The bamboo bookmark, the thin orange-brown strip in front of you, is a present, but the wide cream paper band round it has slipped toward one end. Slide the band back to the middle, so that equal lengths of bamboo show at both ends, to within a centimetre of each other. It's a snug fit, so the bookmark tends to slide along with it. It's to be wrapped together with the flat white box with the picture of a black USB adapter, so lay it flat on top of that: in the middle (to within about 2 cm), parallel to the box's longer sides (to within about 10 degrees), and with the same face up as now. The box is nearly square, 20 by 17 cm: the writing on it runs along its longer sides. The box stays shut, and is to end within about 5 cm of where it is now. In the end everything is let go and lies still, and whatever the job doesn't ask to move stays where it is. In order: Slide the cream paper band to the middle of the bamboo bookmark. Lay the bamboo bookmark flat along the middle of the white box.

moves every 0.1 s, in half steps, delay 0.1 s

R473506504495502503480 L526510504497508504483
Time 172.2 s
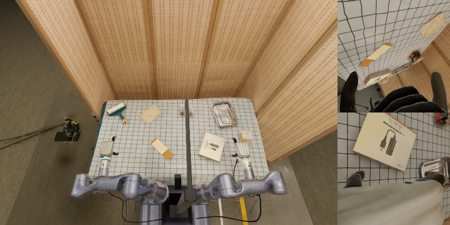C558 R613807366462582543501454589104e631733291 L408805369567561543483457588101e394732294

R448514506491506505480 L551518508493516507483
R428516508490506509492 L571524510491522505493
R425518510490508511500 L569526509491524507500
R425518510490508511500 L571528510489524508500
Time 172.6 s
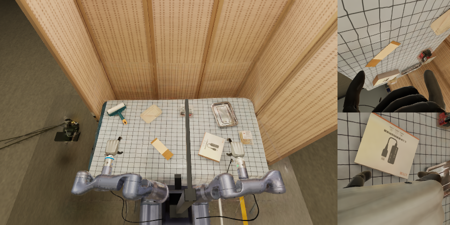C558 R603810367462583540505459591085e630735292 L417808371568566532495460592085e395732297

R452510506493504507500 L548516506493514503500
R452510506493504507500 L545514507493514503500
R442516509491508507500 L555522509491518507500
R421516509490508511500 L571526510491524507500
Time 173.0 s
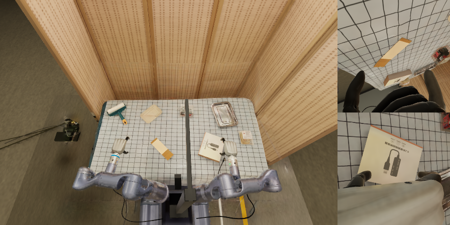C558 R592813368461584537511464593085e629741295 L428813372568571520508465593085e395732302

R452508506495504507500 L544516505495514503500
R452508506495504507500 L546516505493514505500
R442516507491508507500 L558522507491518507500
R419516509490508513500 L573526510491524507500
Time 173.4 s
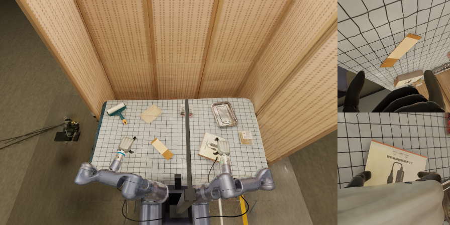C558 R581816370459585534516470594085e626750298 L439817374566574508521471593085e397732308

R452510506495504507500 L544518505493514505500
R452508506493504507500 L546516505493514505500
R444514507491508505500 L555522509491518507500
R421516509490508511500 L573524510491524507500
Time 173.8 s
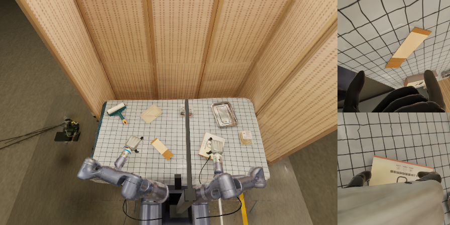C558 R570818371458585531521476595085e620759303 L449821376563578496534477591085e399732314

R453510504493506507500 L546514505493514503500
R454510507493504505500 L545514507493514503500
R444514507491506505500 L555522509491518507500
R424518508490508509500 L571524512490524509500
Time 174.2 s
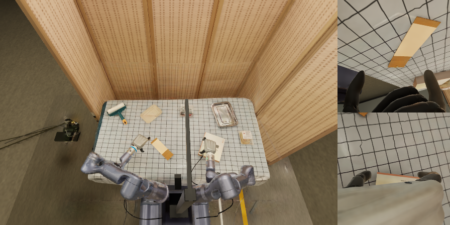C558 R559821373455585528526482595085e611768307 L460825377559579484546484587085e403733322

R455510505495506507500 L543516507495514505500
R455514505493504507500 L543516507495514505500
R446524507491506505500 L555524509493518507500
R428528506489508506500 L571526512491522507500
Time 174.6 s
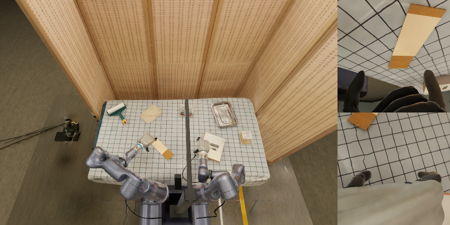C558 R548824374453585525530489595085e601775311 L470829379552581474557490582085e408733329

R457516503493506505500e453510529 L543516507493514505500
R465526502493504505500e463502528 L534526505495514505500
R469540503491504503500 L534540505493516505500
R460540499491504505500 L538542502493518505500
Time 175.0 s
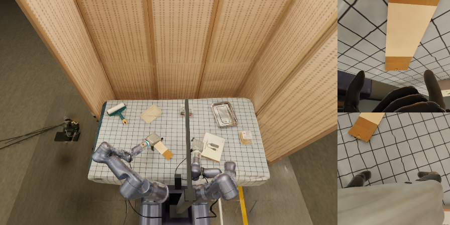C558 R539830375451584522535495594085e590779316 L479834380546581464566496575085e414735336

R465532500493504505500 L530534503495514507500
R478520500e475492528 L520522501497508506500
R486518500e480486535 L512520498
R492518501 L504524499
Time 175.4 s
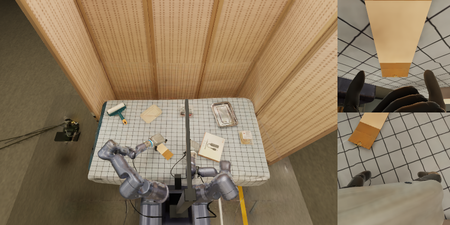C558 R533835375448583520537500593085e584780318 L485840381540582458572501570085e419739340

R492520499498500498500 L502522498
R488516498 L502518498
R490514498e484488524 L502516498
R490512500500500502500e485484528 L502516498
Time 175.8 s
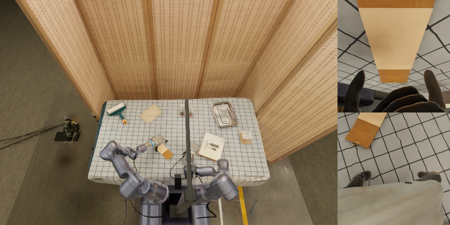C558 R532839375449584520537500593085e582779320 L485844381540582458572501570085e421742340

R496512501 L500514498
R496512499 L502514498
R494508497 L500510498
R494504499e491490517 L500504498
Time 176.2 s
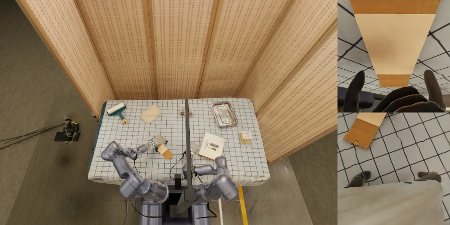C558 R531841375449584520538501593085e580778323 L486846381540582458572501570085e422744340

R496500499e491488517
hold
hold
hold
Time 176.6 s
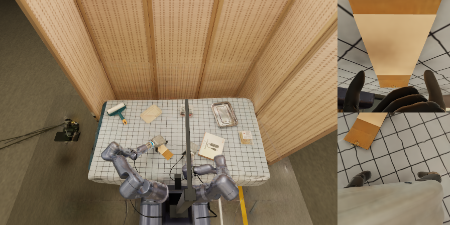C558 R530841375449584520537500593085e579777325 L486847381540582458572501570085e422745340

hold
L500508500500500500491
L500512500500500500491
L500514498500502500495
L500512500
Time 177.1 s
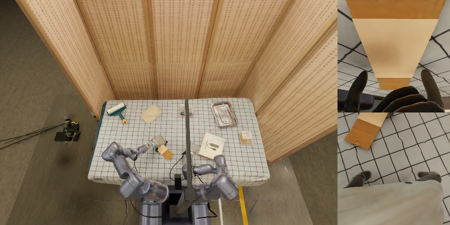C558 R530841375449584520537501593085e579777325 L486848381540582458572501570077e422746340

L500512500
L500512500
L500510498
L498510498
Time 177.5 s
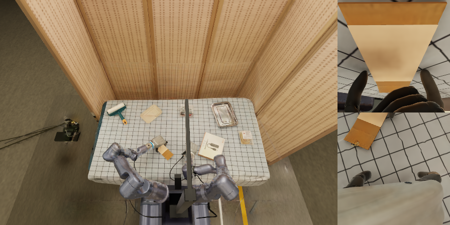C558 R530841375449584520537501593085e579777325 L486850381540581458572500569077e423747340

L498510498
L498510498
L498510498
L498510498
L498510498
L498510498
L498510498
L498510498
L498510498
L498510498
L498510498
L498510498
L498506498
L498502498
L498504498498500502495
L498504498498500502495
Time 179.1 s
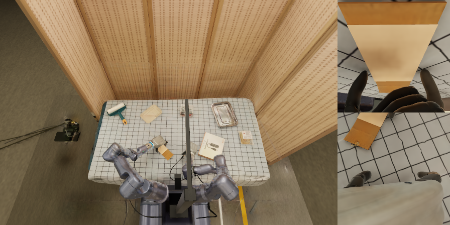C558 R530841375449584520537501593085e579777325 L486850381540581458572500569076e423747340

L500502498500500502495
L498502498500500502495
L499504496498500500495
L498504498498500500495
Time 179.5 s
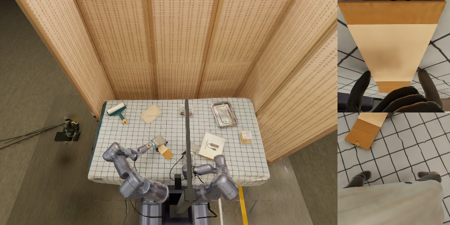C558 R530841375449584520537501593085e579777325 L486850381540581458572500570068e423747340

L498502498500500502495
L496502497500500502495
L496502497498500500495
L498502498500500500495
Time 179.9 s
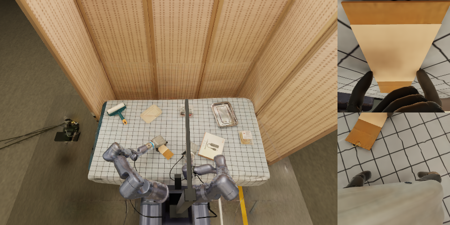C558 R530841375449584520537501593085e579777325 L486850381540581458572500570064e423747340

L498502498500500502495
L498502498500500500509
hold
hold
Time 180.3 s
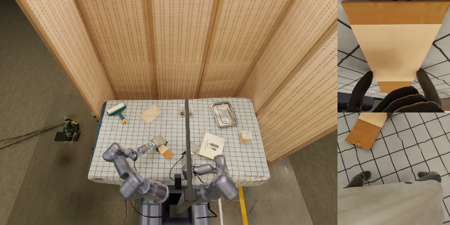C558 R530841375449584520537501593085e579777325 L486850381540582458572500569064e423747340

hold
hold
L498494498
L498486498
L515486505500490500500
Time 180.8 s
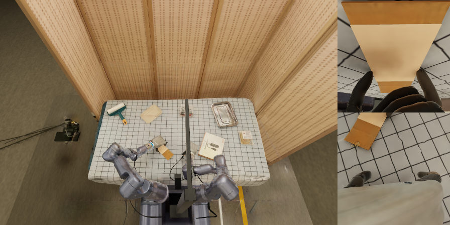C558 R530841375449584520537501593085e579777325 L485849380539582458572501569064e423747339

L534488516500482498500
L557490522499470494500
L567490523501466494500
L552490515499474492500
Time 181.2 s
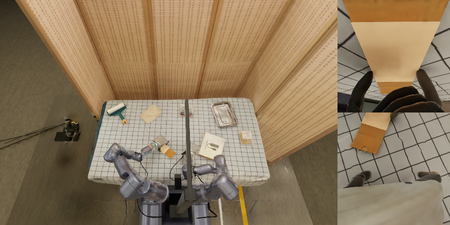C558 R530841375449584520537501593085e579777325 L491849382542583463563502578063e424749340

L540490517501478494500
L537490522502478498500
L543490519501478496500
L534490516503484496500
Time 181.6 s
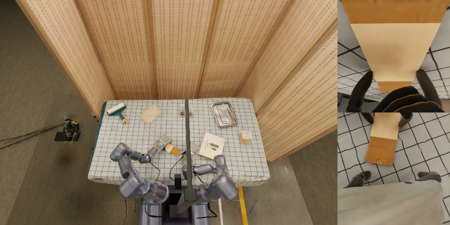C558 R530841375449584520537501593085e579777325 L499849384548582469551502586063e431754342

L528490515503486496500
L522490516503486496500
L520490515502488498500
L518490515504490499500
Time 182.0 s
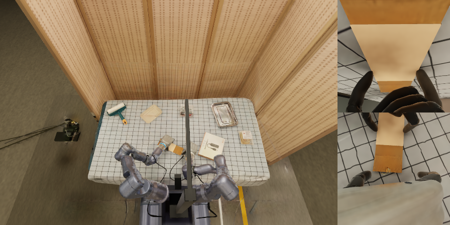C558 R530841375449584520537501593085e579777325 L503849385551581473543502590063e437756343

L518490515502490498500
L510496514502494498500
L504500513
L500500510
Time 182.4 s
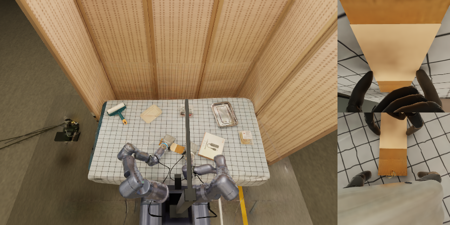C558 R530841375449584520537501593085e579777325 L506849386553581475540502592063e440758343

L499500508
L499498508
L499498506
L499498506
L499498506
L497498506
L497498506
L499498506
L499498506
L497498506
L497498506
L499498506
L499498504502498500529
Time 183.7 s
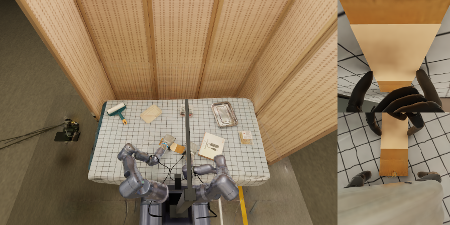C558 R530841375449584520537501593085e578777325 L506850386553581476540501592063e440758343

L500498500502498500529
R478504509498502500500 L487490506502498500518
R457506517e448490522 L473484514500498498512
R436508522e431484527 L455486527502498498507
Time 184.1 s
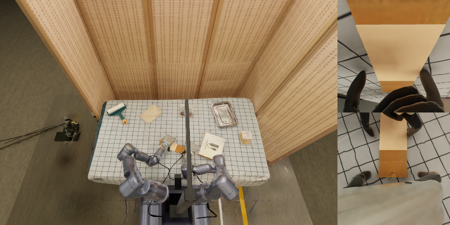C558 R528841376449584520538501592085e575776326 L505849385553581475540502592080e439758342

R436510522 L450488532
R440510519 L455494529
R464506510 L474492524
R479516507 L478494521
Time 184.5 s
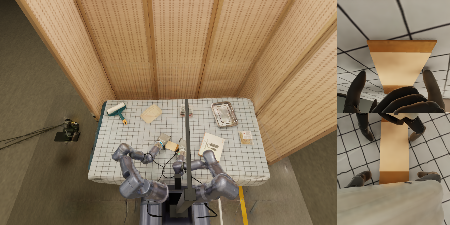C558 R516843381449583520538501592085e562771332 L496849389553581475540502592083e433755342

R485526504e449470516 L480494521
R485526504e447468514 L476496524
R491520507 L482494521
R495518503500500498495 L485494518
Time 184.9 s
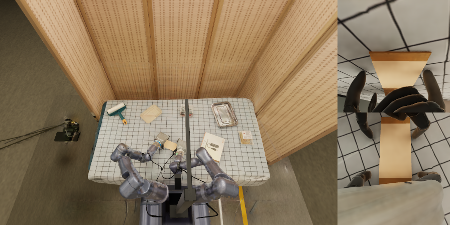C558 R513847382449583520538501592085e553766335 L493850390553581475541502591083e431754341

R496516497500500500495e465482502 L487494516
R498516498500500498491 L487494516
R500512500500500498494 L487494516
R500510500e478488498 L487494516
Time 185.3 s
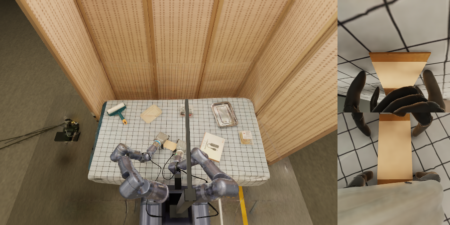C558 R513850382449583521539501592077e546762335 L493850390553581474541502591083e431754341

R498514498 L489494516
R498514498 L489494516
R500500500500500500500 L500500500500500500500
R500500500
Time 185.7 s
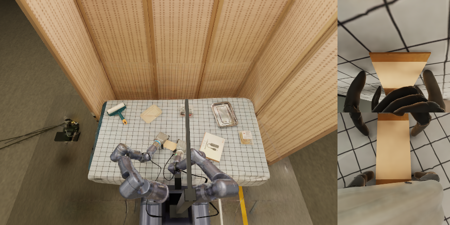C558 R513850382449583522539500592074e542760335 L493850390553581474541502591083e430754341

R497496504
R498494500
R500494500e499494504
hold
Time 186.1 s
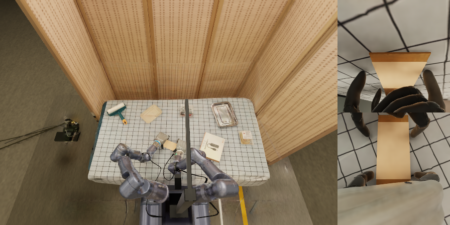C558 R513849382449583522539499592074e543759336 L493850390553581474541502591083e430754341

hold
hold
hold
R498502498498500502500 L500492502
R497502495496498501500 L500484502
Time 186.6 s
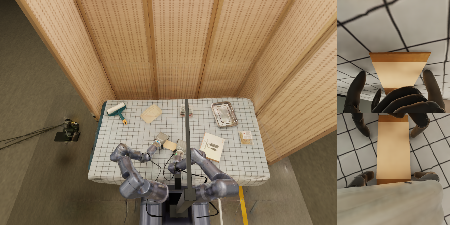C558 R513849382449583522539500592074e543759336 L493850390553581474541502591083e430754341

R497502495 L499484504
R498504498 L497486516
R500506498 L494488521506496499500
R500508498 L494488525506496499500
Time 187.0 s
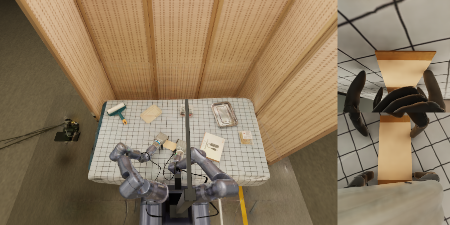C558 R513849382449583520539501592074e543758336 L492849389552581473542503591083e430752341

R500508498 L494488525506494499500
R500504500e488494498 L499488520504496499500
R500506500e488494498 L501494516
R500510500 L502498514
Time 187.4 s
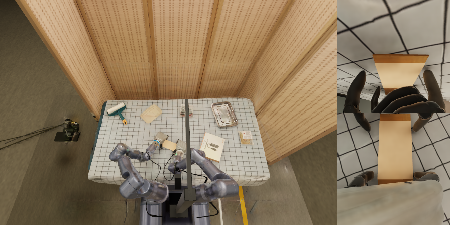C558 R513850382449583521539501592074e542758336 L491849391553581475540503592083e430752341

R500508498 L504496513
R499508496 L504492511
R499506494 L504492511
R499506494 L502492511
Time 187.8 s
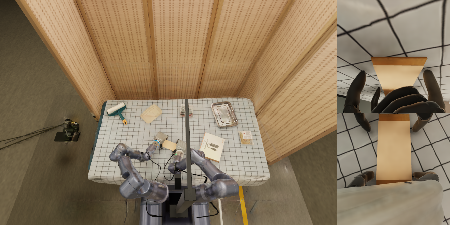C558 R513850382449583521539500592073e541758336 L491849392553581475540502592084e430753341

R499506494 L502492511
R499506496 L502492511
R499506496 L503492509
R499506494 L503494507
R499506494 L502496502
R499506496
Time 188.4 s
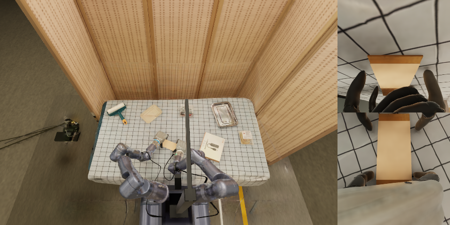C558 R513850382449583521539500592073e541758336 L491849393553581476539501592084e430753341

R499506496
R499506496
R499506494
R499502496
R499500496
R499500496498500500495
R499500496500500500495
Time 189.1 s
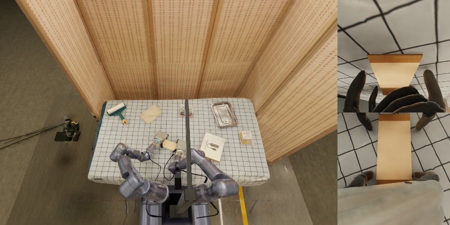C558 R513850382449583521539501592073e541758336 L491848393554581476539501592084e430753341

R501502496500500500495
R500502498500500500495
R500500498500500500495
R500500498500500500495
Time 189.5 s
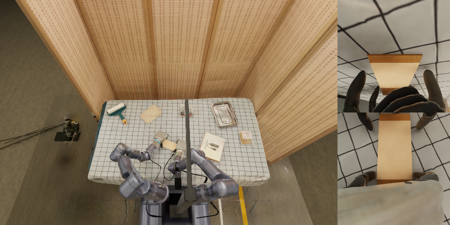C558 R513850382449583521539501592067e541758336 L491848393553581476539501592084e430753341

R500500498500500500495
R500500500500500500495
R500500500500500500495
R500500500500500500495
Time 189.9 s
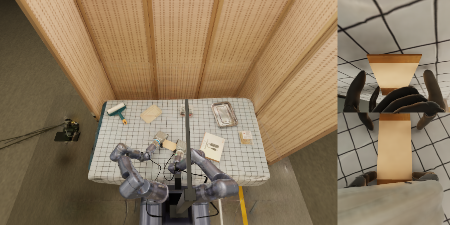C558 R513850382449583521539501592065e541758336 L491848393553581476539501592084e430753341

R500500500500500500508
hold
hold
hold
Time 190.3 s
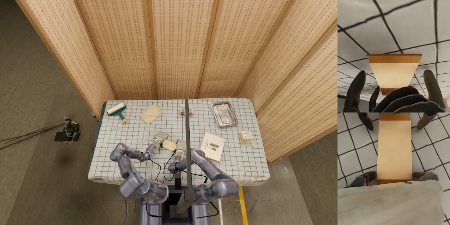C558 R513850382449583521539501592065e541758336 L491848393553581476539501592084e430753341

R500488500
R500476500
R501474504
R501478506
R499488504
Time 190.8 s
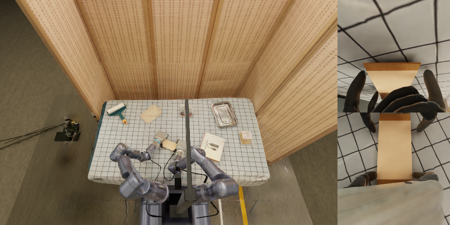C558 R513847381449584520539501592065e542756337 L491848393553581476539501592084e430753341

R499492506
R499496504
R499496504
R499496504
R501496504
R501496504
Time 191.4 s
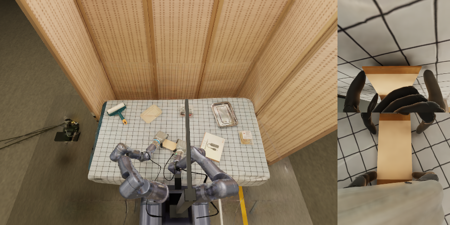C558 R513846381449584520539501592065e542755338 L491848393553581476539501592084e430753341

hold
hold
hold
L500500500500500500495
L500500500500500500495
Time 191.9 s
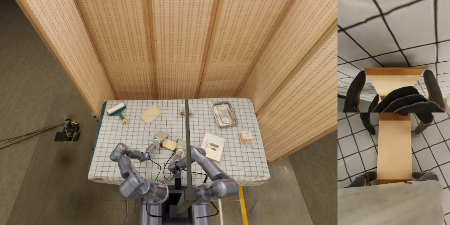C558 R513846382449583521539501592065e542755338 L491848393553581476539501592084e430753341

L500500500500500500493
L500500500500500500495
hold
hold
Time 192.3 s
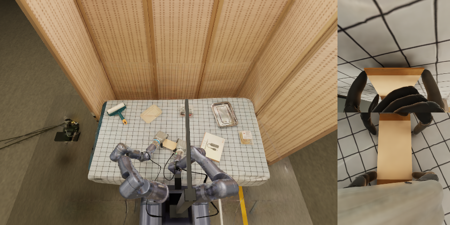C558 R513846382449583521539501592065e542755338 L491848393553581476539501592078e430753341

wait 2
L500500500500500500495
L500500500500500500495
L500500500500500500489
L500500500500500500489
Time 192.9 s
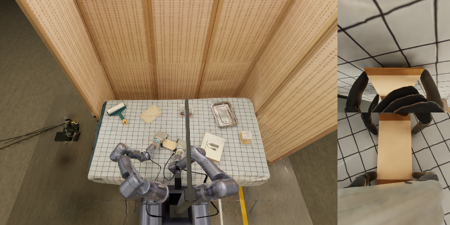C558 R513846382449583521539501592065e542755338 L491848393553581476539501592071e430753341

L500500500500500500489
L500500502500500500489
L500500502500500500495
L500500502500500500495
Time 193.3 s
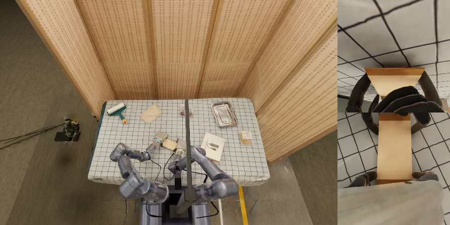C558 R513846382449583521539501592065e542755338 L491848393553581476539501592065e430753341

L500500500500500500495
L500500500500500502505
hold
hold
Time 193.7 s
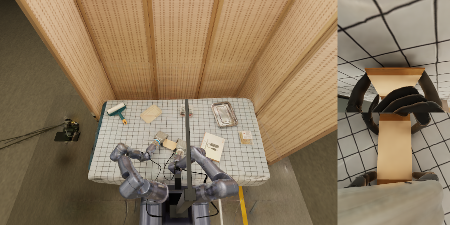C558 R513846382449583521539501592065e542755338 L491848393553581476540501592065e430753341

hold
hold
R498502500500500500524 L500500500500500500490
R500502498500500500524
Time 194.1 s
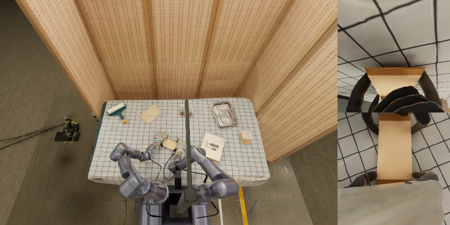C558 R513846382449583521539501592066e542755338 L491848393553582476539501592065e430753341

R500500498500500500513
R500500500500500500505
hold
hold
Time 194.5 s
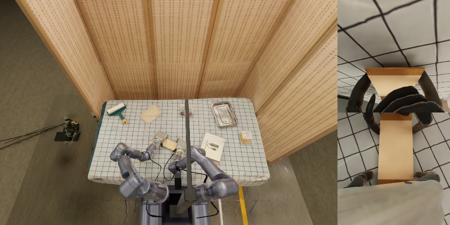C558 R513846381449583521539501592077e542755338 L491848393553582476539501592065e430753342

R522500491 L500490500
R537500484 L500482500
R541500484 L500480502
R524498492 L502488502
R519498493 L502494500
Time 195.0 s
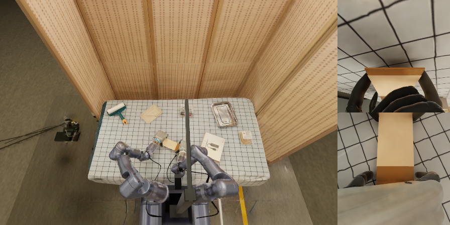C558 R518846379449583521539501592077e545754340 L491846393553582476539501592065e430751342

R519500493
R522500491
R517500495
R515500494
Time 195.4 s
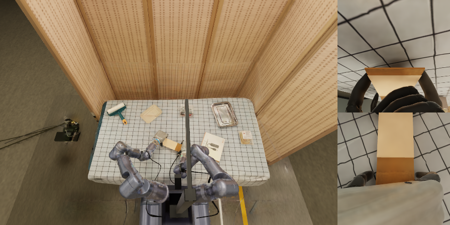C558 R522846377449583521539501592077e547754340 L491845393553582476539501592065e430750342

R513498494
R513498494
R513500496
R511500498
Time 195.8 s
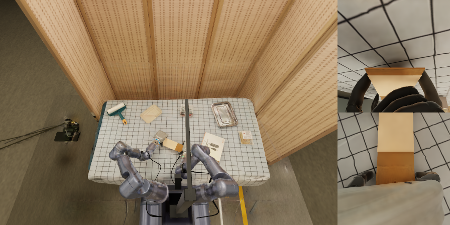C558 R524846376449583521539501592077e548754341 L491845393553581476539501592065e430750342

R504500499498500500494
R502500500500500500494
hold
hold
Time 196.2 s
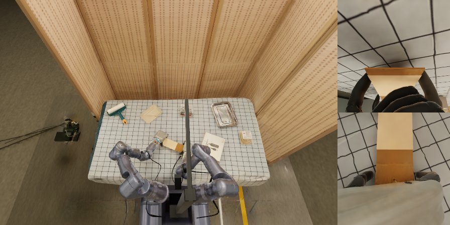C558 R525846376449584520539501592077e549754341 L491845393553581476539501592065e430750342

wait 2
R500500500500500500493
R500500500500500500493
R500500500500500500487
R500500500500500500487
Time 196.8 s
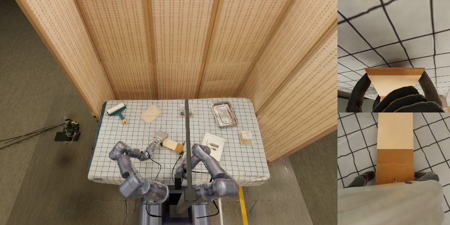C558 R525846376449584520539501592067e549754341 L491845393553581476539501592062e430750342

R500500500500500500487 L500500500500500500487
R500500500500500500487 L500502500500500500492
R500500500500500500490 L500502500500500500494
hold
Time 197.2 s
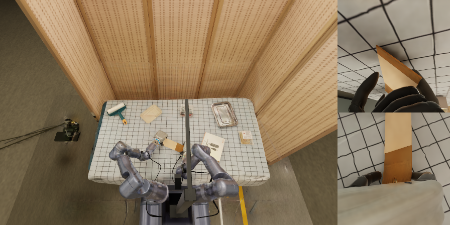C558 R525846376449584520539501592045e549754341 L491845393553582476539501592043e430750342

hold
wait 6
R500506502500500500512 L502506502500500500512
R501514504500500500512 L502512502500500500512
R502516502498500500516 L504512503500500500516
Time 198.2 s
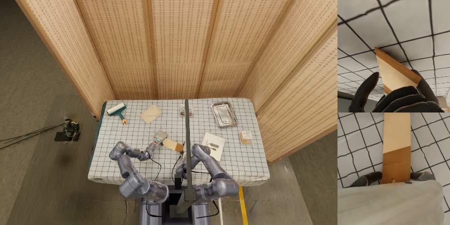C558 R525846376449583521539501592044e549755341 L491846393553581476539501592044e430751342

R502512502498500500514 L504510503500500500514
R501508504500500500515 L503506505500500500515
R502506502500500500511 L504504503500500500511
R502504502500500500515 L505500505500500500515
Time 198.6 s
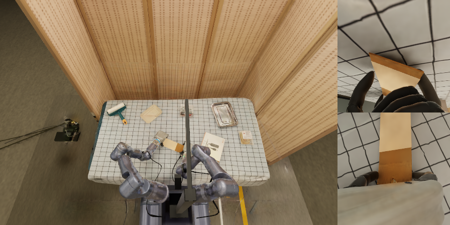C558 R526848377449584521539501592059e549756340 L492848394553582476539501592060e431752342

R501502504500500500512 L505500505500500500512
R501500504500500500516 L505498507502500500516
R501498504498500500513 L505498505500500500512
R482496513498500500508 L503496505500500500507
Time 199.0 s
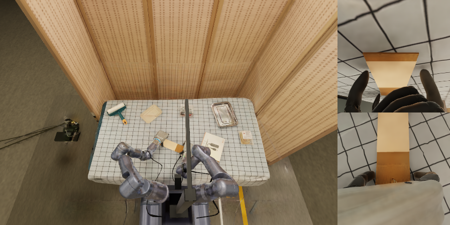C558 R526849378449584521539501592074e549756340 L492848394553582476539501592076e432753342

R465494517500500502505 L501496504
R459494516 L499498504
R477498506
R479500505
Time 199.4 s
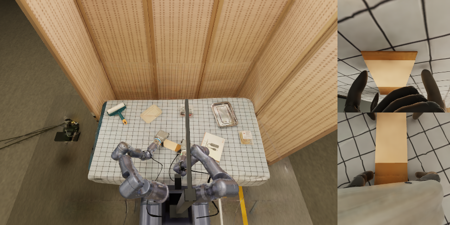C558 R521848381449583521539501592077e547755340 L493848395553581476539501592078e432753343

R479500507
R479500507
R483500505
R485502504
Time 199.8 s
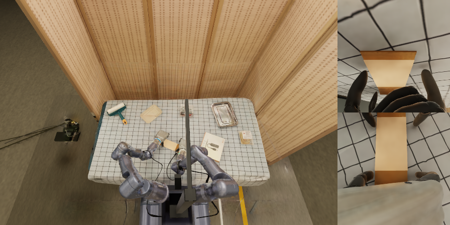C558 R517847383449583521539501592077e545755339 L493848395553582476539501592078e432752343

R485502504
R485500504
R485500504
R489500502
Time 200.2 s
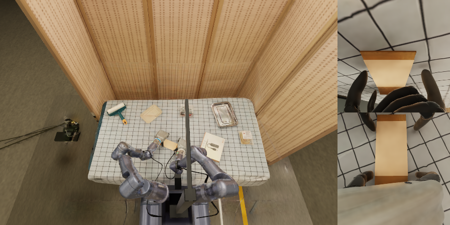C558 R515847384449583521539501592077e543755338 L493848395553582476539501592078e432752343

R494502499e488494498
R496502497e490492498
hold
hold
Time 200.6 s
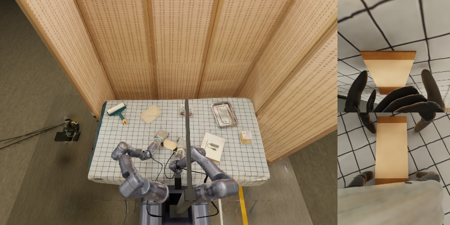C558 R514848384449583521539501592077e542755338 L493848395553582476539501592078e432752343

hold
R495502495500498498496 L497498491
R493504493 L494498487
R493504493 L494500487
R498506498 L495504493
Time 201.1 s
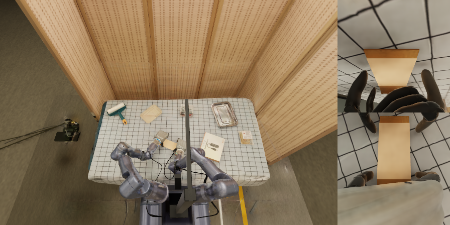C558 R513848383449584520538501592077e541755337 L492847394553582477539501592078e431752342

R500510500 L499508496
R500510500 L499508496
R500510500 L501508494
R500510500 L501508496
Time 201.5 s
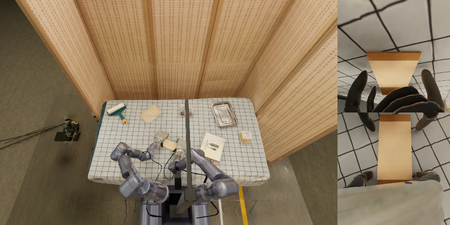C558 R513850383449584520538501592077e540757336 L492848394553582477539501592078e431753342

R502508500 L501506494
R502504498 L501504494
R500504498 L501504494
R500504498 L501504494
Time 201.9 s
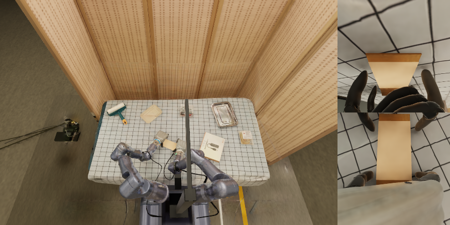C558 R513850383449584521538500592077e540757336 L492848394553582477539501592078e431753342

R500504498 L503502494
R500504498 L502502498
R500504498
R500504498
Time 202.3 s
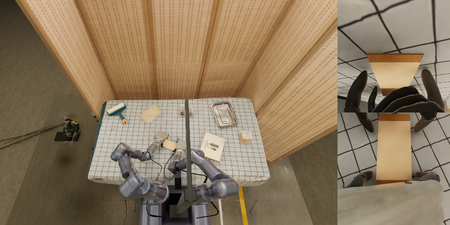C558 R513850383449584521538500592077e540757336 L492849393553582477539501592078e431753342

R500504498
R500504498
R500504498
R500504498
R500504498
R500504498498498500495
R500504498498498500495
R501504496498500500495
R501504496498500500495
R501504496498500500495
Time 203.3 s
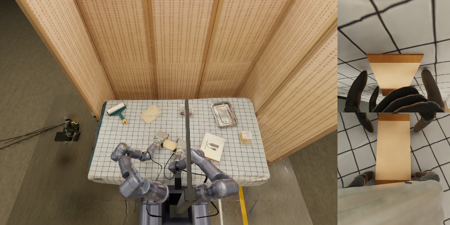C558 R513850383449584521538500593072e540757336 L492849393553582477539501592078e431753342

R499504494498500500495
R499504494498500500495
R499504496498500500495
R499504496498500500495
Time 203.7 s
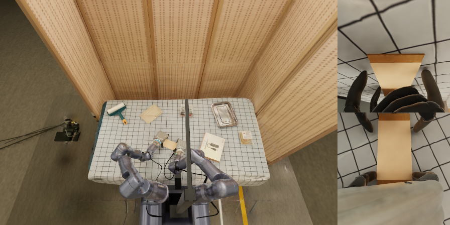C558 R513850383450584521538500592066e540757336 L492849393553582477539501592078e431753342

R499504496498500500495
R499504496500500500495
R499504496500500500508
R501504496
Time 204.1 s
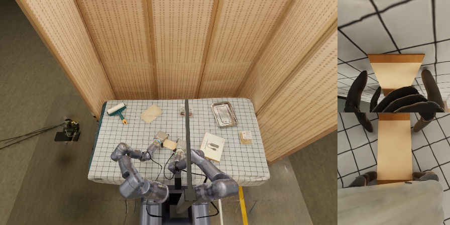C558 R513850383450584521538500592065e540757336 L492849393553582477539501592078e431753342

R501504496
R499504496
R499504496
R501504496
R501504496
R499504496
R499504496
R501504496
R501504496
R499504496
R499504496
R501504496
R501492496
R499482496
R500478500
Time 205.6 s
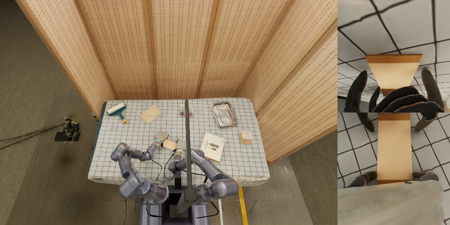C558 R513850382450584520538501593065e540757336 L492849393553582477539501592078e431753342

R500476510
R502482512
R500486512
R500488512
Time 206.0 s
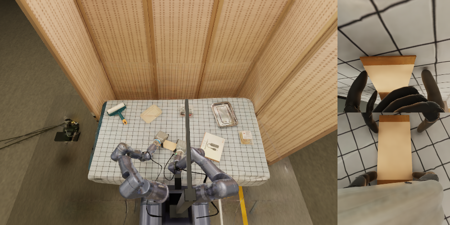C558 R513848381450584519538502593065e540755337 L492849393553582476539501592078e431753342

R500488512
R500488512
R500488512
R501492508
R501496506
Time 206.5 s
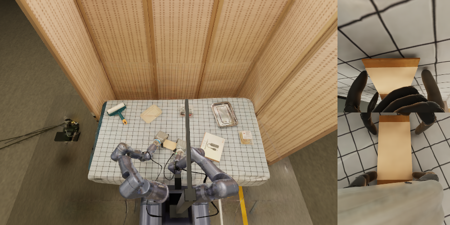C558 R513847382450584520538501593065e540755337 L492849393553582476539501592078e431753342

R501498504
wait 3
L500500500500500498495
L500500500500500498495
hold
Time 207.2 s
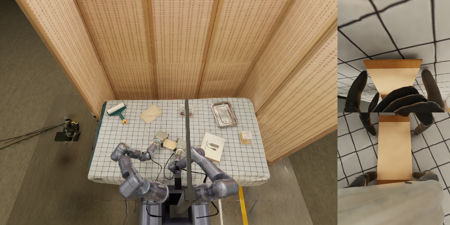C558 R513847383450584520538500593065e540754337 L492849393553581477539501592079e431753342

hold
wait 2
L500500498500500500495
L500500500500500500495
L500500500500500500489
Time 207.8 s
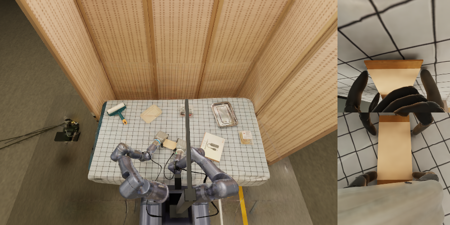C558 R513847383450584520538500592065e540754337 L492849393553581477539501592075e431754341

L500500498500500500489
L500500500500500500489
L500500500500500500489
L500500500500500500495
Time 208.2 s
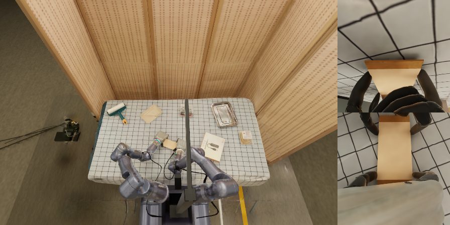C558 R513847383450584521538500592065e540754337 L492849393553581477539501592066e431754341

L500500500500500500495
L500500500500500500495
L500500500500500500505
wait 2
L500500500500500500518
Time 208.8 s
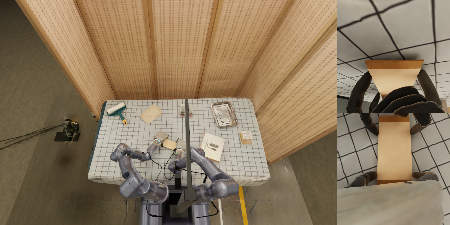C558 R513847383450584521538500592065e540754337 L492849393553581477539501592066e431754341

L500500500500500500518
L500500500500500500510
hold
hold
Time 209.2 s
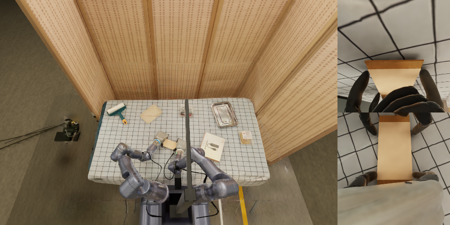C558 R513847383450584520538500592065e540754338 L492849393553581477539501592073e431754341

hold
R500498500
R500496500
R500494500
R500494500 L500502500
R500496500
hold
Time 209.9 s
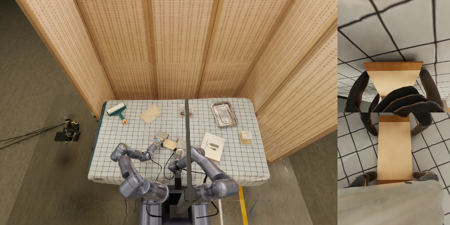C558 R513846383450584520538500593065e541754338 L492849393553581477539501592073e431754341

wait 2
L498500500500500500494
L500500500500500500494
L500500500500500500488
L500500500500500500488
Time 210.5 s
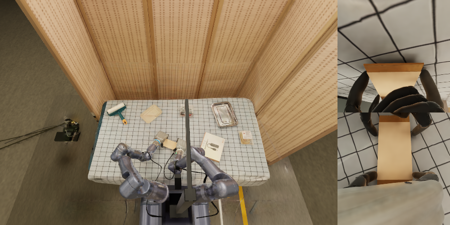C558 R513846383450584520538500592065e541754338 L492849393553581477539501592070e431754341

L500500500500500500488
L500500500500500500488
L500500500500500500494
L500500500500500500494
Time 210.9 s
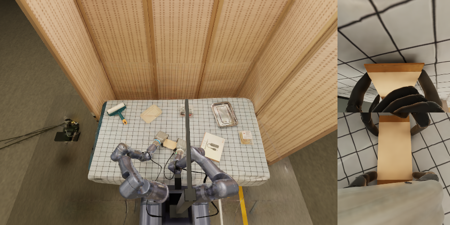C558 R513846383450584521538500592065e541754338 L492849393553581477539501592065e431754341

L500500500500500500494
L500500500500500500504
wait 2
R498500500500500500525 L500500500500500500490
R498500500500500500525
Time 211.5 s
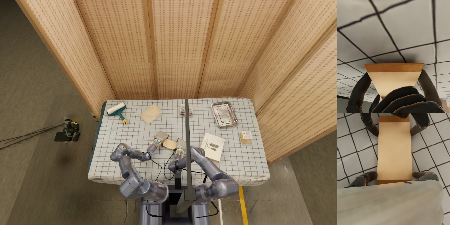C558 R513846383450584521538500592067e541754338 L492849393553581477539501592065e431754341

R500500500500500500514
R502500500500500500506
hold
hold
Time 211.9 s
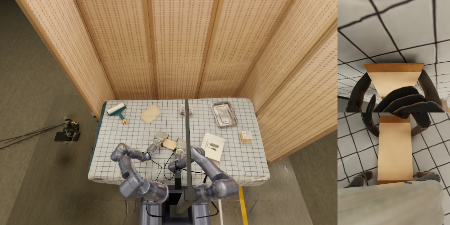C558 R513846383450584520538500593079e541754338 L492849393553581477539501592065e431754341

hold
R524500492
R539500484498500502500
R541500482
R533500487
R528504488
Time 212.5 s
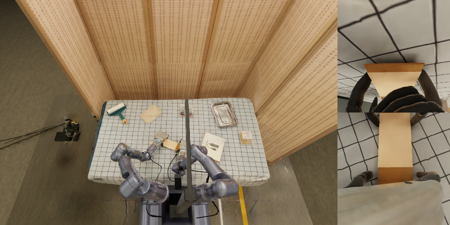C558 R519846380449584520538501592079e544753340 L492849393553581477539501592065e431754341

R524504492
R517502493
R515500494
R513502496
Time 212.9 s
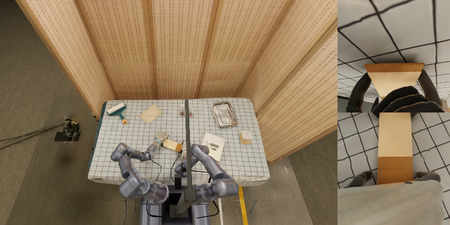C558 R523846378449584520538502593079e547753341 L492849393553581477539501592065e431754341

R513502496
R509500495
R504504499500498498496
R502508500
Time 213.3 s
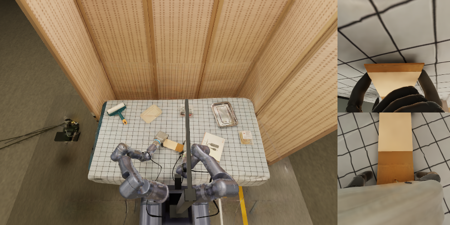C558 R526847377449584520538501593079e548753341 L492849393553581477539501592065e431754341

R500508498
R498504498
hold
hold
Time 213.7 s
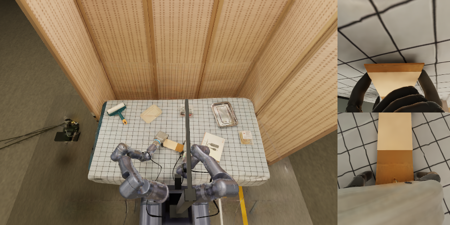C558 R526848377450584520537501593079e548754341 L492849393553581477539501592065e431754341

R498502500500500502493
R498502500500500502493
R500500498500500500487
R500500500500500500487
R500500500500500500487
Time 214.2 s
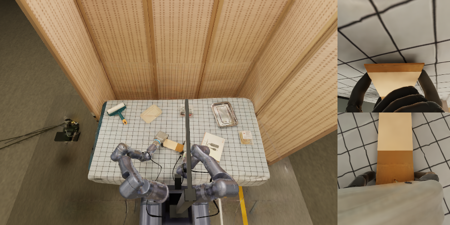C558 R526848377449584520537501593067e548754341 L492849393553581477539501592065e431754341

R500500500500500500490
R500500500500500500493
R500500500500500500493
hold
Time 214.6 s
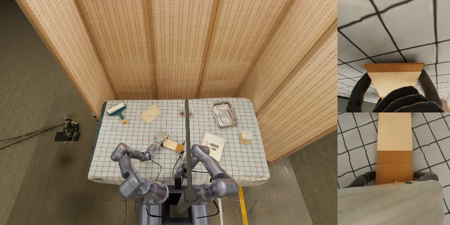C558 R526848377449584520537501593065e548754341 L492849393553581476539501592065e431753341

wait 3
R500486500 L498486500
R500472500 L498472500
R493480503 L517476495
R487494506 L532490489
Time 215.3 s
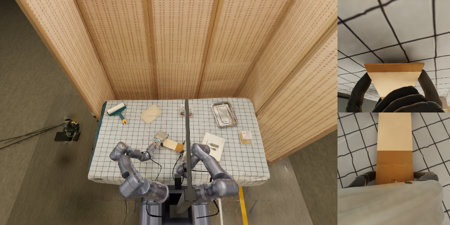C558 R526845377449584520537501593065e548752342 L492846393553582477539501592065e431752342

R485498504 L531498487
R477498504 L538500480
R473498506 L545500475497502495490
R471498505501498506490 L551498472495502493490
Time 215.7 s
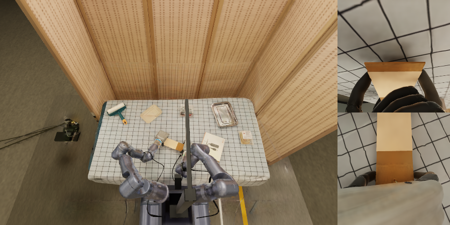C558 R526845378452585520539500592065e547752342 L493845393551584480537500593065e433752343

R467496505501496506490 L552498470495504491490
R467496505501496506490 L549498472493506491490
R467496503501494508490 L547498473493508491490
R469494503501494508490 L545498473493508491490
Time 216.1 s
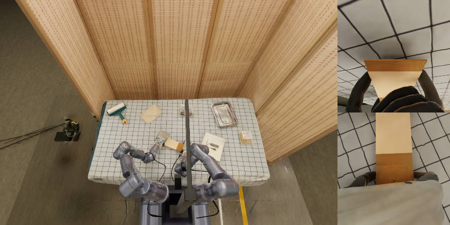C558 R526845379453586521540500592065e546752341 L494845393551584481536499593065e435753344

R469494501501494508490 L543498473493508491490
R469496501501494508490 L543498475493508491490
R469496503501494508490 L541500474495508493490
R469496503501494508490 L540498476495508493490
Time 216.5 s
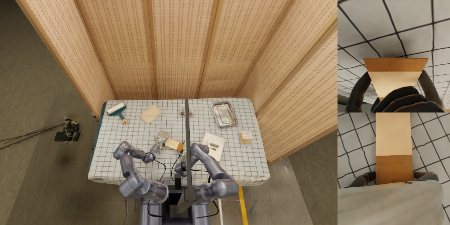C558 R526845378453586520540500592065e546752342 L495845393551584481536500593065e435753344

R471496503501494506490 L538498476495508493490
R471496503501494506490 L538498476495508493490
R471496501501494506490 L538498476495508493490
R471496501503494507490 L536498478495508493490
R471496501503494507490 L536498478495508493490
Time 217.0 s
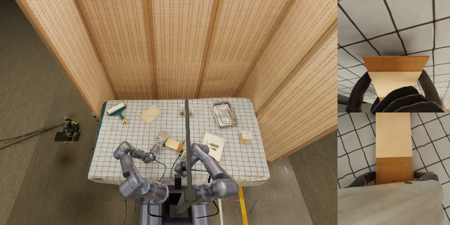C558 R526845378452586520540501592065e546752342 L496845392551584481536500593065e435753344

R473494504501494506490 L536500478495508493490
R473494504501494506490 L534500477495506493490
R473494504501494506490 L534498479495508493490
R473496502501494506490 L534500479495508493490
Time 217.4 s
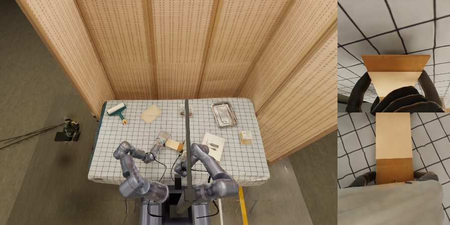C558 R526845378452585520540501592065e546752341 L496845392552583480536500593065e435753344

R473496502501494506490 L532500479497508493490
R473496502501494506490 L532500479497508495490
R475496502501494506490 L532500479497506495490
R475496502501494506490 L532500481497506495490
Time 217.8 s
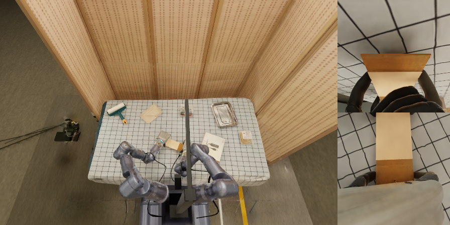C558 R525845378452585520540501592065e546752342 L496845392552583480536499593065e435753344

R475496502501494506490 L530498481495506495490
R475494504501494506490 L529498482495506495490
R475494504503494505490 L529498482495506493490
R475496502503494505490 L529500482497506493490
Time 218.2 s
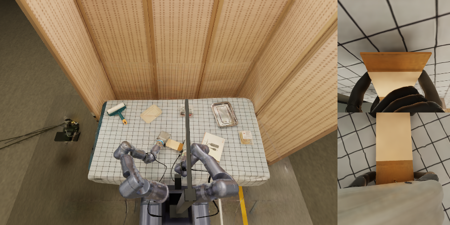C558 R525845378452585520540501592065e546752342 L497845392552583480536500593065e435753344

R478496500501494504490 L523500483497506493490
R482494501501494504490 L518500487497506495490
R484494501501494504490 L514500490497506495490
R486496500501496504490 L508500491496506497490
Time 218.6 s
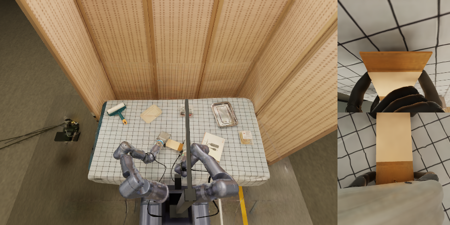C558 R525845378451585520539501592065e546752342 L497845392553582480536500593065e435753343

R488496498 L505500493496506497490
R490498498 L505500493498506498490
R492498501 L507502493
R494498501 L507502493
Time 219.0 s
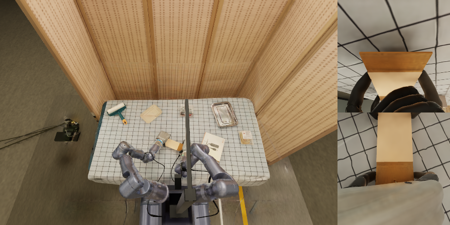C558 R524845378450584520539501592065e547752342 L496845392553582478538500593065e433752343

R494498501 L508502491
R494498501 L508502491
R494498501 L508502491
R494498501 L507502493
R496498501 L507502493
R496498501 L507500493
R496498501 L507500495
R495498503 L507500495
R495498503 L507500495
R496498501 L507500495
R496498501 L507500495
R498498502 L507500495
R498498502 L507500495
R497498504 L507500495
R497498504 L507500495
R495498503 L511500494
R493498505 L516500490
R491498505 L518500491
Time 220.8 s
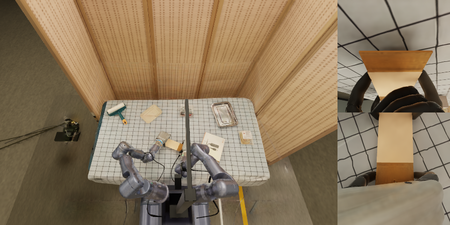C558 R524845378450584519538501593065e547752342 L496845392553582478538500592065e433752343

R491498503 L518500489
R491498503 L516500488
R494498501 L510500491
R498498500 L505500493
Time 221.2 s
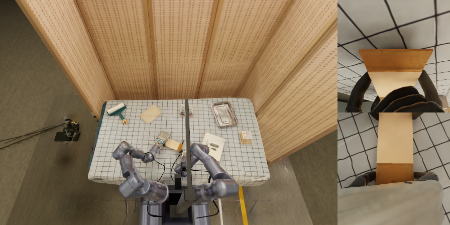C558 R524845378450585519538501592065e547752342 L496845392552583479538500592065e434752343

L503500494
L505500495
L507500497
L507500497
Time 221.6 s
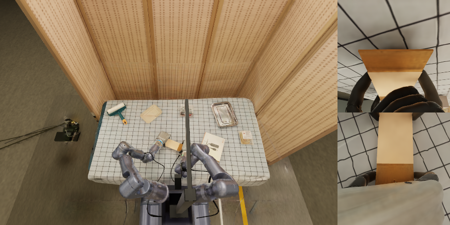C558 R524845378450584519538501593065e547752342 L496845391553582478539500592065e433752343

L507500497
L507500497
L505500497
L505500497
L505500497
L505500497
L505500497
L505500497
L505500497
L505500497
L505500497498500500525
L505500497498500500525
L505500497498500500516
R511502498 L488500510502496500505
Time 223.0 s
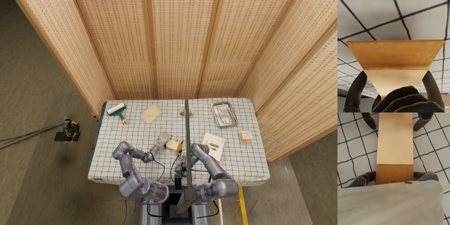C558 R522844378449584519537501593065e547752342 L499845389553581475541501591079e434752343

R508502499 L488500510
R504502501 L493500507
R504500501 L497498504
R502502498 L489474504
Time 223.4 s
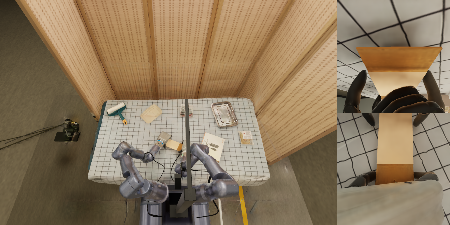C558 R523844378449584520538501593065e547751342 L498845390554581477539501592080e433751343

L483450505
R500498498 L470436509
R500494500 L463436506504498501500
R500490500 L461440506504496499500
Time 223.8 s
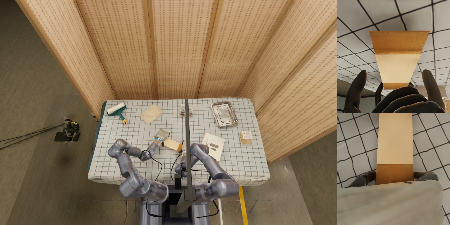C558 R523844378449584520538501593065e547751342 L493836391554581477539500592080e429744344

R500484502502500502490 L455446501505494497500
R500480500 L449446502509492497500
R498478502 L449450502511492498500
R498476502 L449450500509494495500
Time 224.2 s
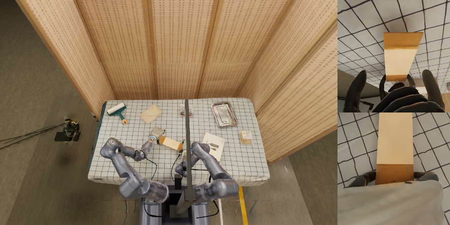C558 R524841378449584520538501593065e547749343 L484824392556581483535495593080e420735341

R498474502502500502490 L447448499509494495500
R500476500 L447448501511492496500
R498478500 L451450500509492495500
R498480502502500502490 L453456500509494497500
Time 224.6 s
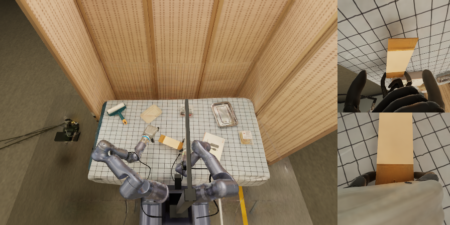C558 R524837378448583520538501593065e548746344 L474814392559580491530488595080e412729335

R498484502 L462462500509494497500
R500488502 L470470499507496497500
R498492502 L482480499
R498492502 L484484499502498500500
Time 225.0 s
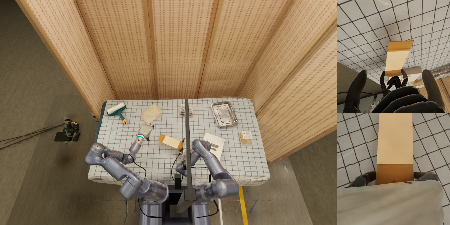C558 R524834378447582521538501593065e548745345 L467807392561579498527482595080e408724330

R498494500 L487486496502498498500
R500494500 L486486498
R500496500 L488488498
R498496502 L492490499502498498500
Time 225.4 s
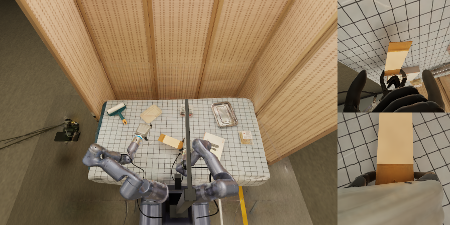C558 R524833378447582521538501593065e549744345 L464804392561579500525481595080e406722328

R498496500 L492490499
R498494500 L492492499
R500496500500500502490 L492490499
L494494497
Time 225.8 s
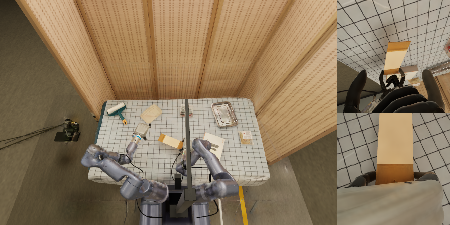C558 R523833378447582521538501593065e549744345 L462802392561579501524480595081e405720326

L500498498
hold
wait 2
R511500498500508500490
R521500495500516500490
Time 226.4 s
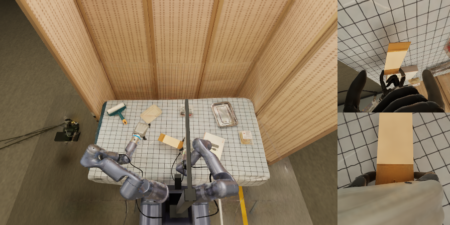C558 R524832378447582521539501592065e549744345 L462801392561579501524480595081e405719326

R532500489500528500490
R539500486500534500490
R543500485500536500490
R545500487500538500490
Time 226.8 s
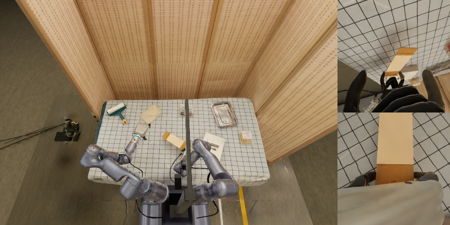C558 R530832376452582531556501583065e549746344 L462802392561579501524480595081e405719326

R543502487498538498490
R543502485498536498490
R543500485500536500490
R543500485500538500490
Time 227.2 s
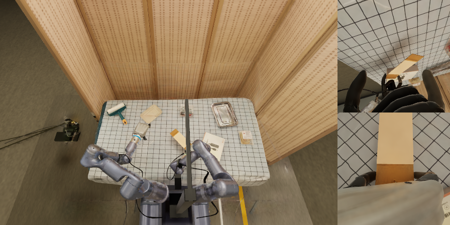C558 R539832374462582542575501566065e549749343 L462802392562579501524480595081e405719326

R543502485500538500490e488496498
R543502485500536500490e488490500
R543500487498534498490
R542498489498536498490
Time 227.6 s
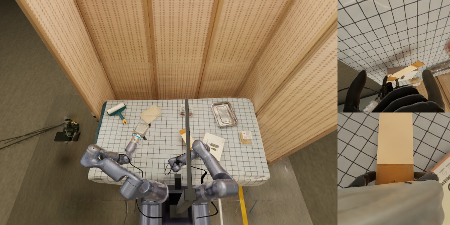C558 R547833371474582551590501544065e548750343 L462802392562579501524480595081e405719326

R543500487500538500490
R543500485500538500490
R543500485498536500490e499490504
R543500485500536500490e497486506
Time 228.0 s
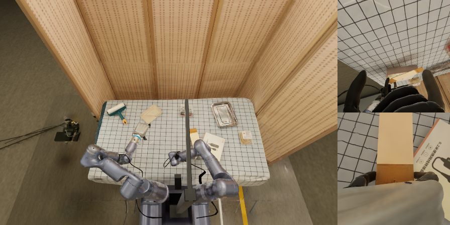C558 R556832369488582556598501520065e550750343 L462802392562579501524480595081e405719326

R542500489500536500490
R542502489500536500490
R543504487500538500490
R539506486500536500490
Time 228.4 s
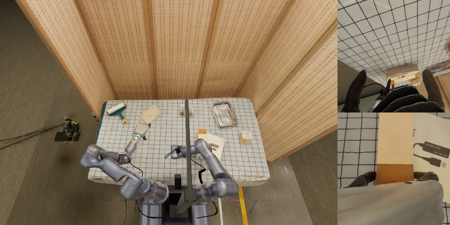C558 R565833367502582557600501494065e551749344 L462802392562579501524480595081e405719326

R524504492500522500490
R520506491498518500490e496496501
R520506489498518500490e494496501
R519504495500518500490
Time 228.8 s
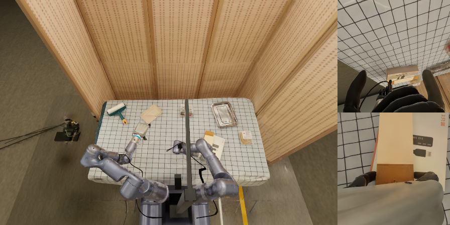C558 R570834365512582555597501477065e552750344 L462802392562579501524480595081e405719326

R517504497500516500490
R511504496500510500490
R507504493500506500490
R509506493500506500490
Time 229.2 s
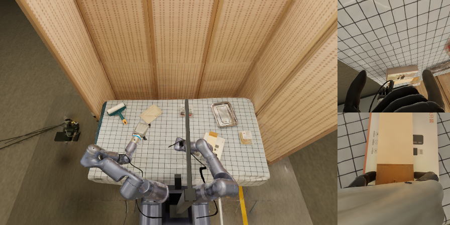C558 R573834364517582555595501469065e553750344 L462802392562579501524480595081e405719326

R511506494498508500490
R511506494498508500490
R507504497
R503502496e496492501
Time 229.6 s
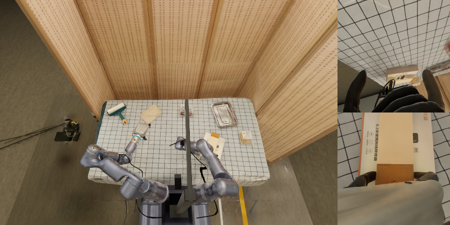C558 R575835364520582553593500464065e553751344 L462802392562579501524480595081e405719326

Re495490503
hold
hold
hold
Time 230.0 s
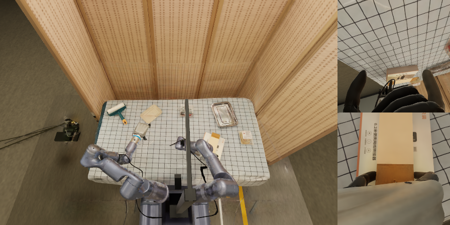C558 R576835363520582553593500464065e552750344 L462802392562579501524480595081e405719326

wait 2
R500506500
R500512500498500502490
R500514500495500503490
R500510500
R500510498
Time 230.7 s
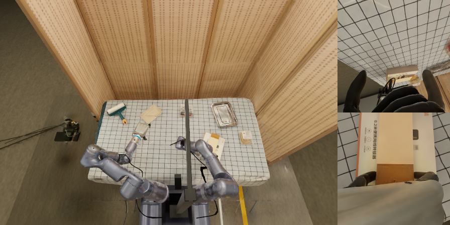C558 R576837363519584551593501464065e552751344 L462802392562579501524480595081e405719326

R500512498
R502508500
R502504500
hold
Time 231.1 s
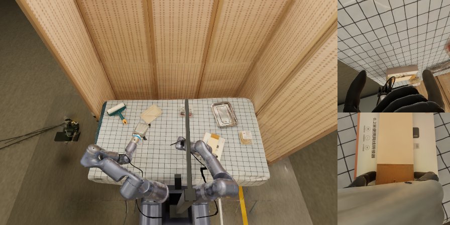C558 R576839363519584551593501464065e551752343 L462802392562579501524480595081e405719326

hold
hold
R500502500498500500526
R500502500498500500526
R500500500500500500516
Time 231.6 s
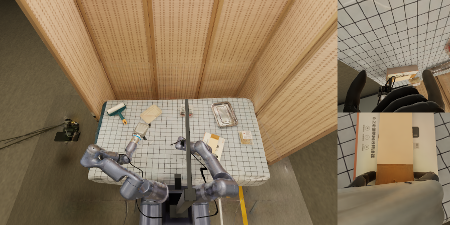C558 R576839363519584551593501464072e551753343 L462802392562579501524480595081e405719326

R500500500500500500505
hold
hold
hold
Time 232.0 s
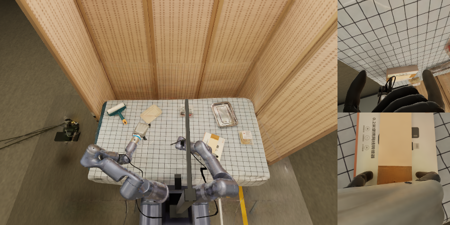C558 R576839363519584551593501464079e551752343 L462802392562579501524480595081e405719326

R498478498
R498458498
R495434491
R491422480
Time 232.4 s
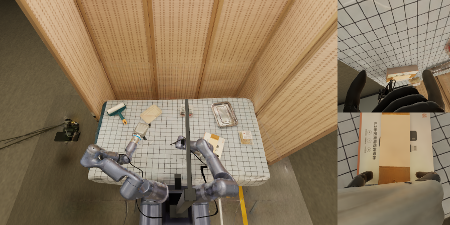C558 R575833363520584551593501463079e554748345 L462802392562579501524480595081e405719326

R485424465
R479430454
R479446454
R482458461e489454504
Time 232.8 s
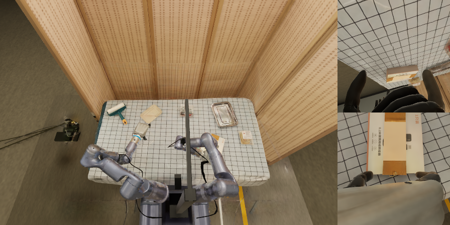C558 R573819355520584551593501463079e557738349 L462802392562579501524480595081e405719326

R489480478e486466502
R497494495
hold
hold
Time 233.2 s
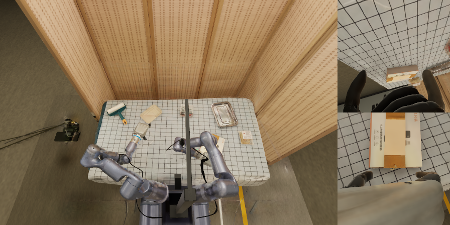C558 R571815352519584551593500464079e556733349 L462802392562579501524480595081e405719326

hold
hold
hold
hold
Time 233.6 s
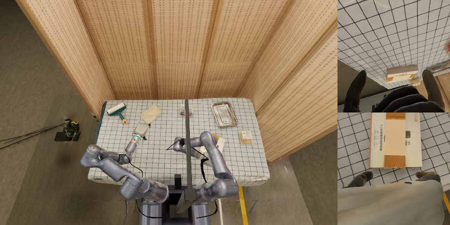C558 R571815352519584551593501464079e556733349 L462802392562579501524480595081e405719326

hold
hold
hold
hold
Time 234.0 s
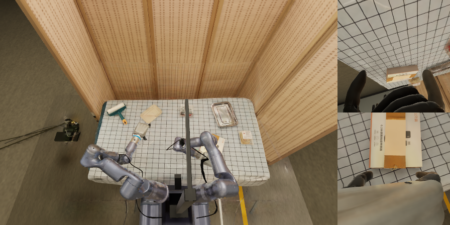C558 R571815352519584551593501464079e556733349 L462802392562579501524480595081e405719326

hold
hold
hold
hold
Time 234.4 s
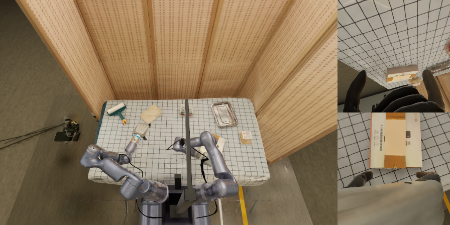C558 R571815352519584551593501464079e556733349 L462802392562579501524480595081e405719326

done
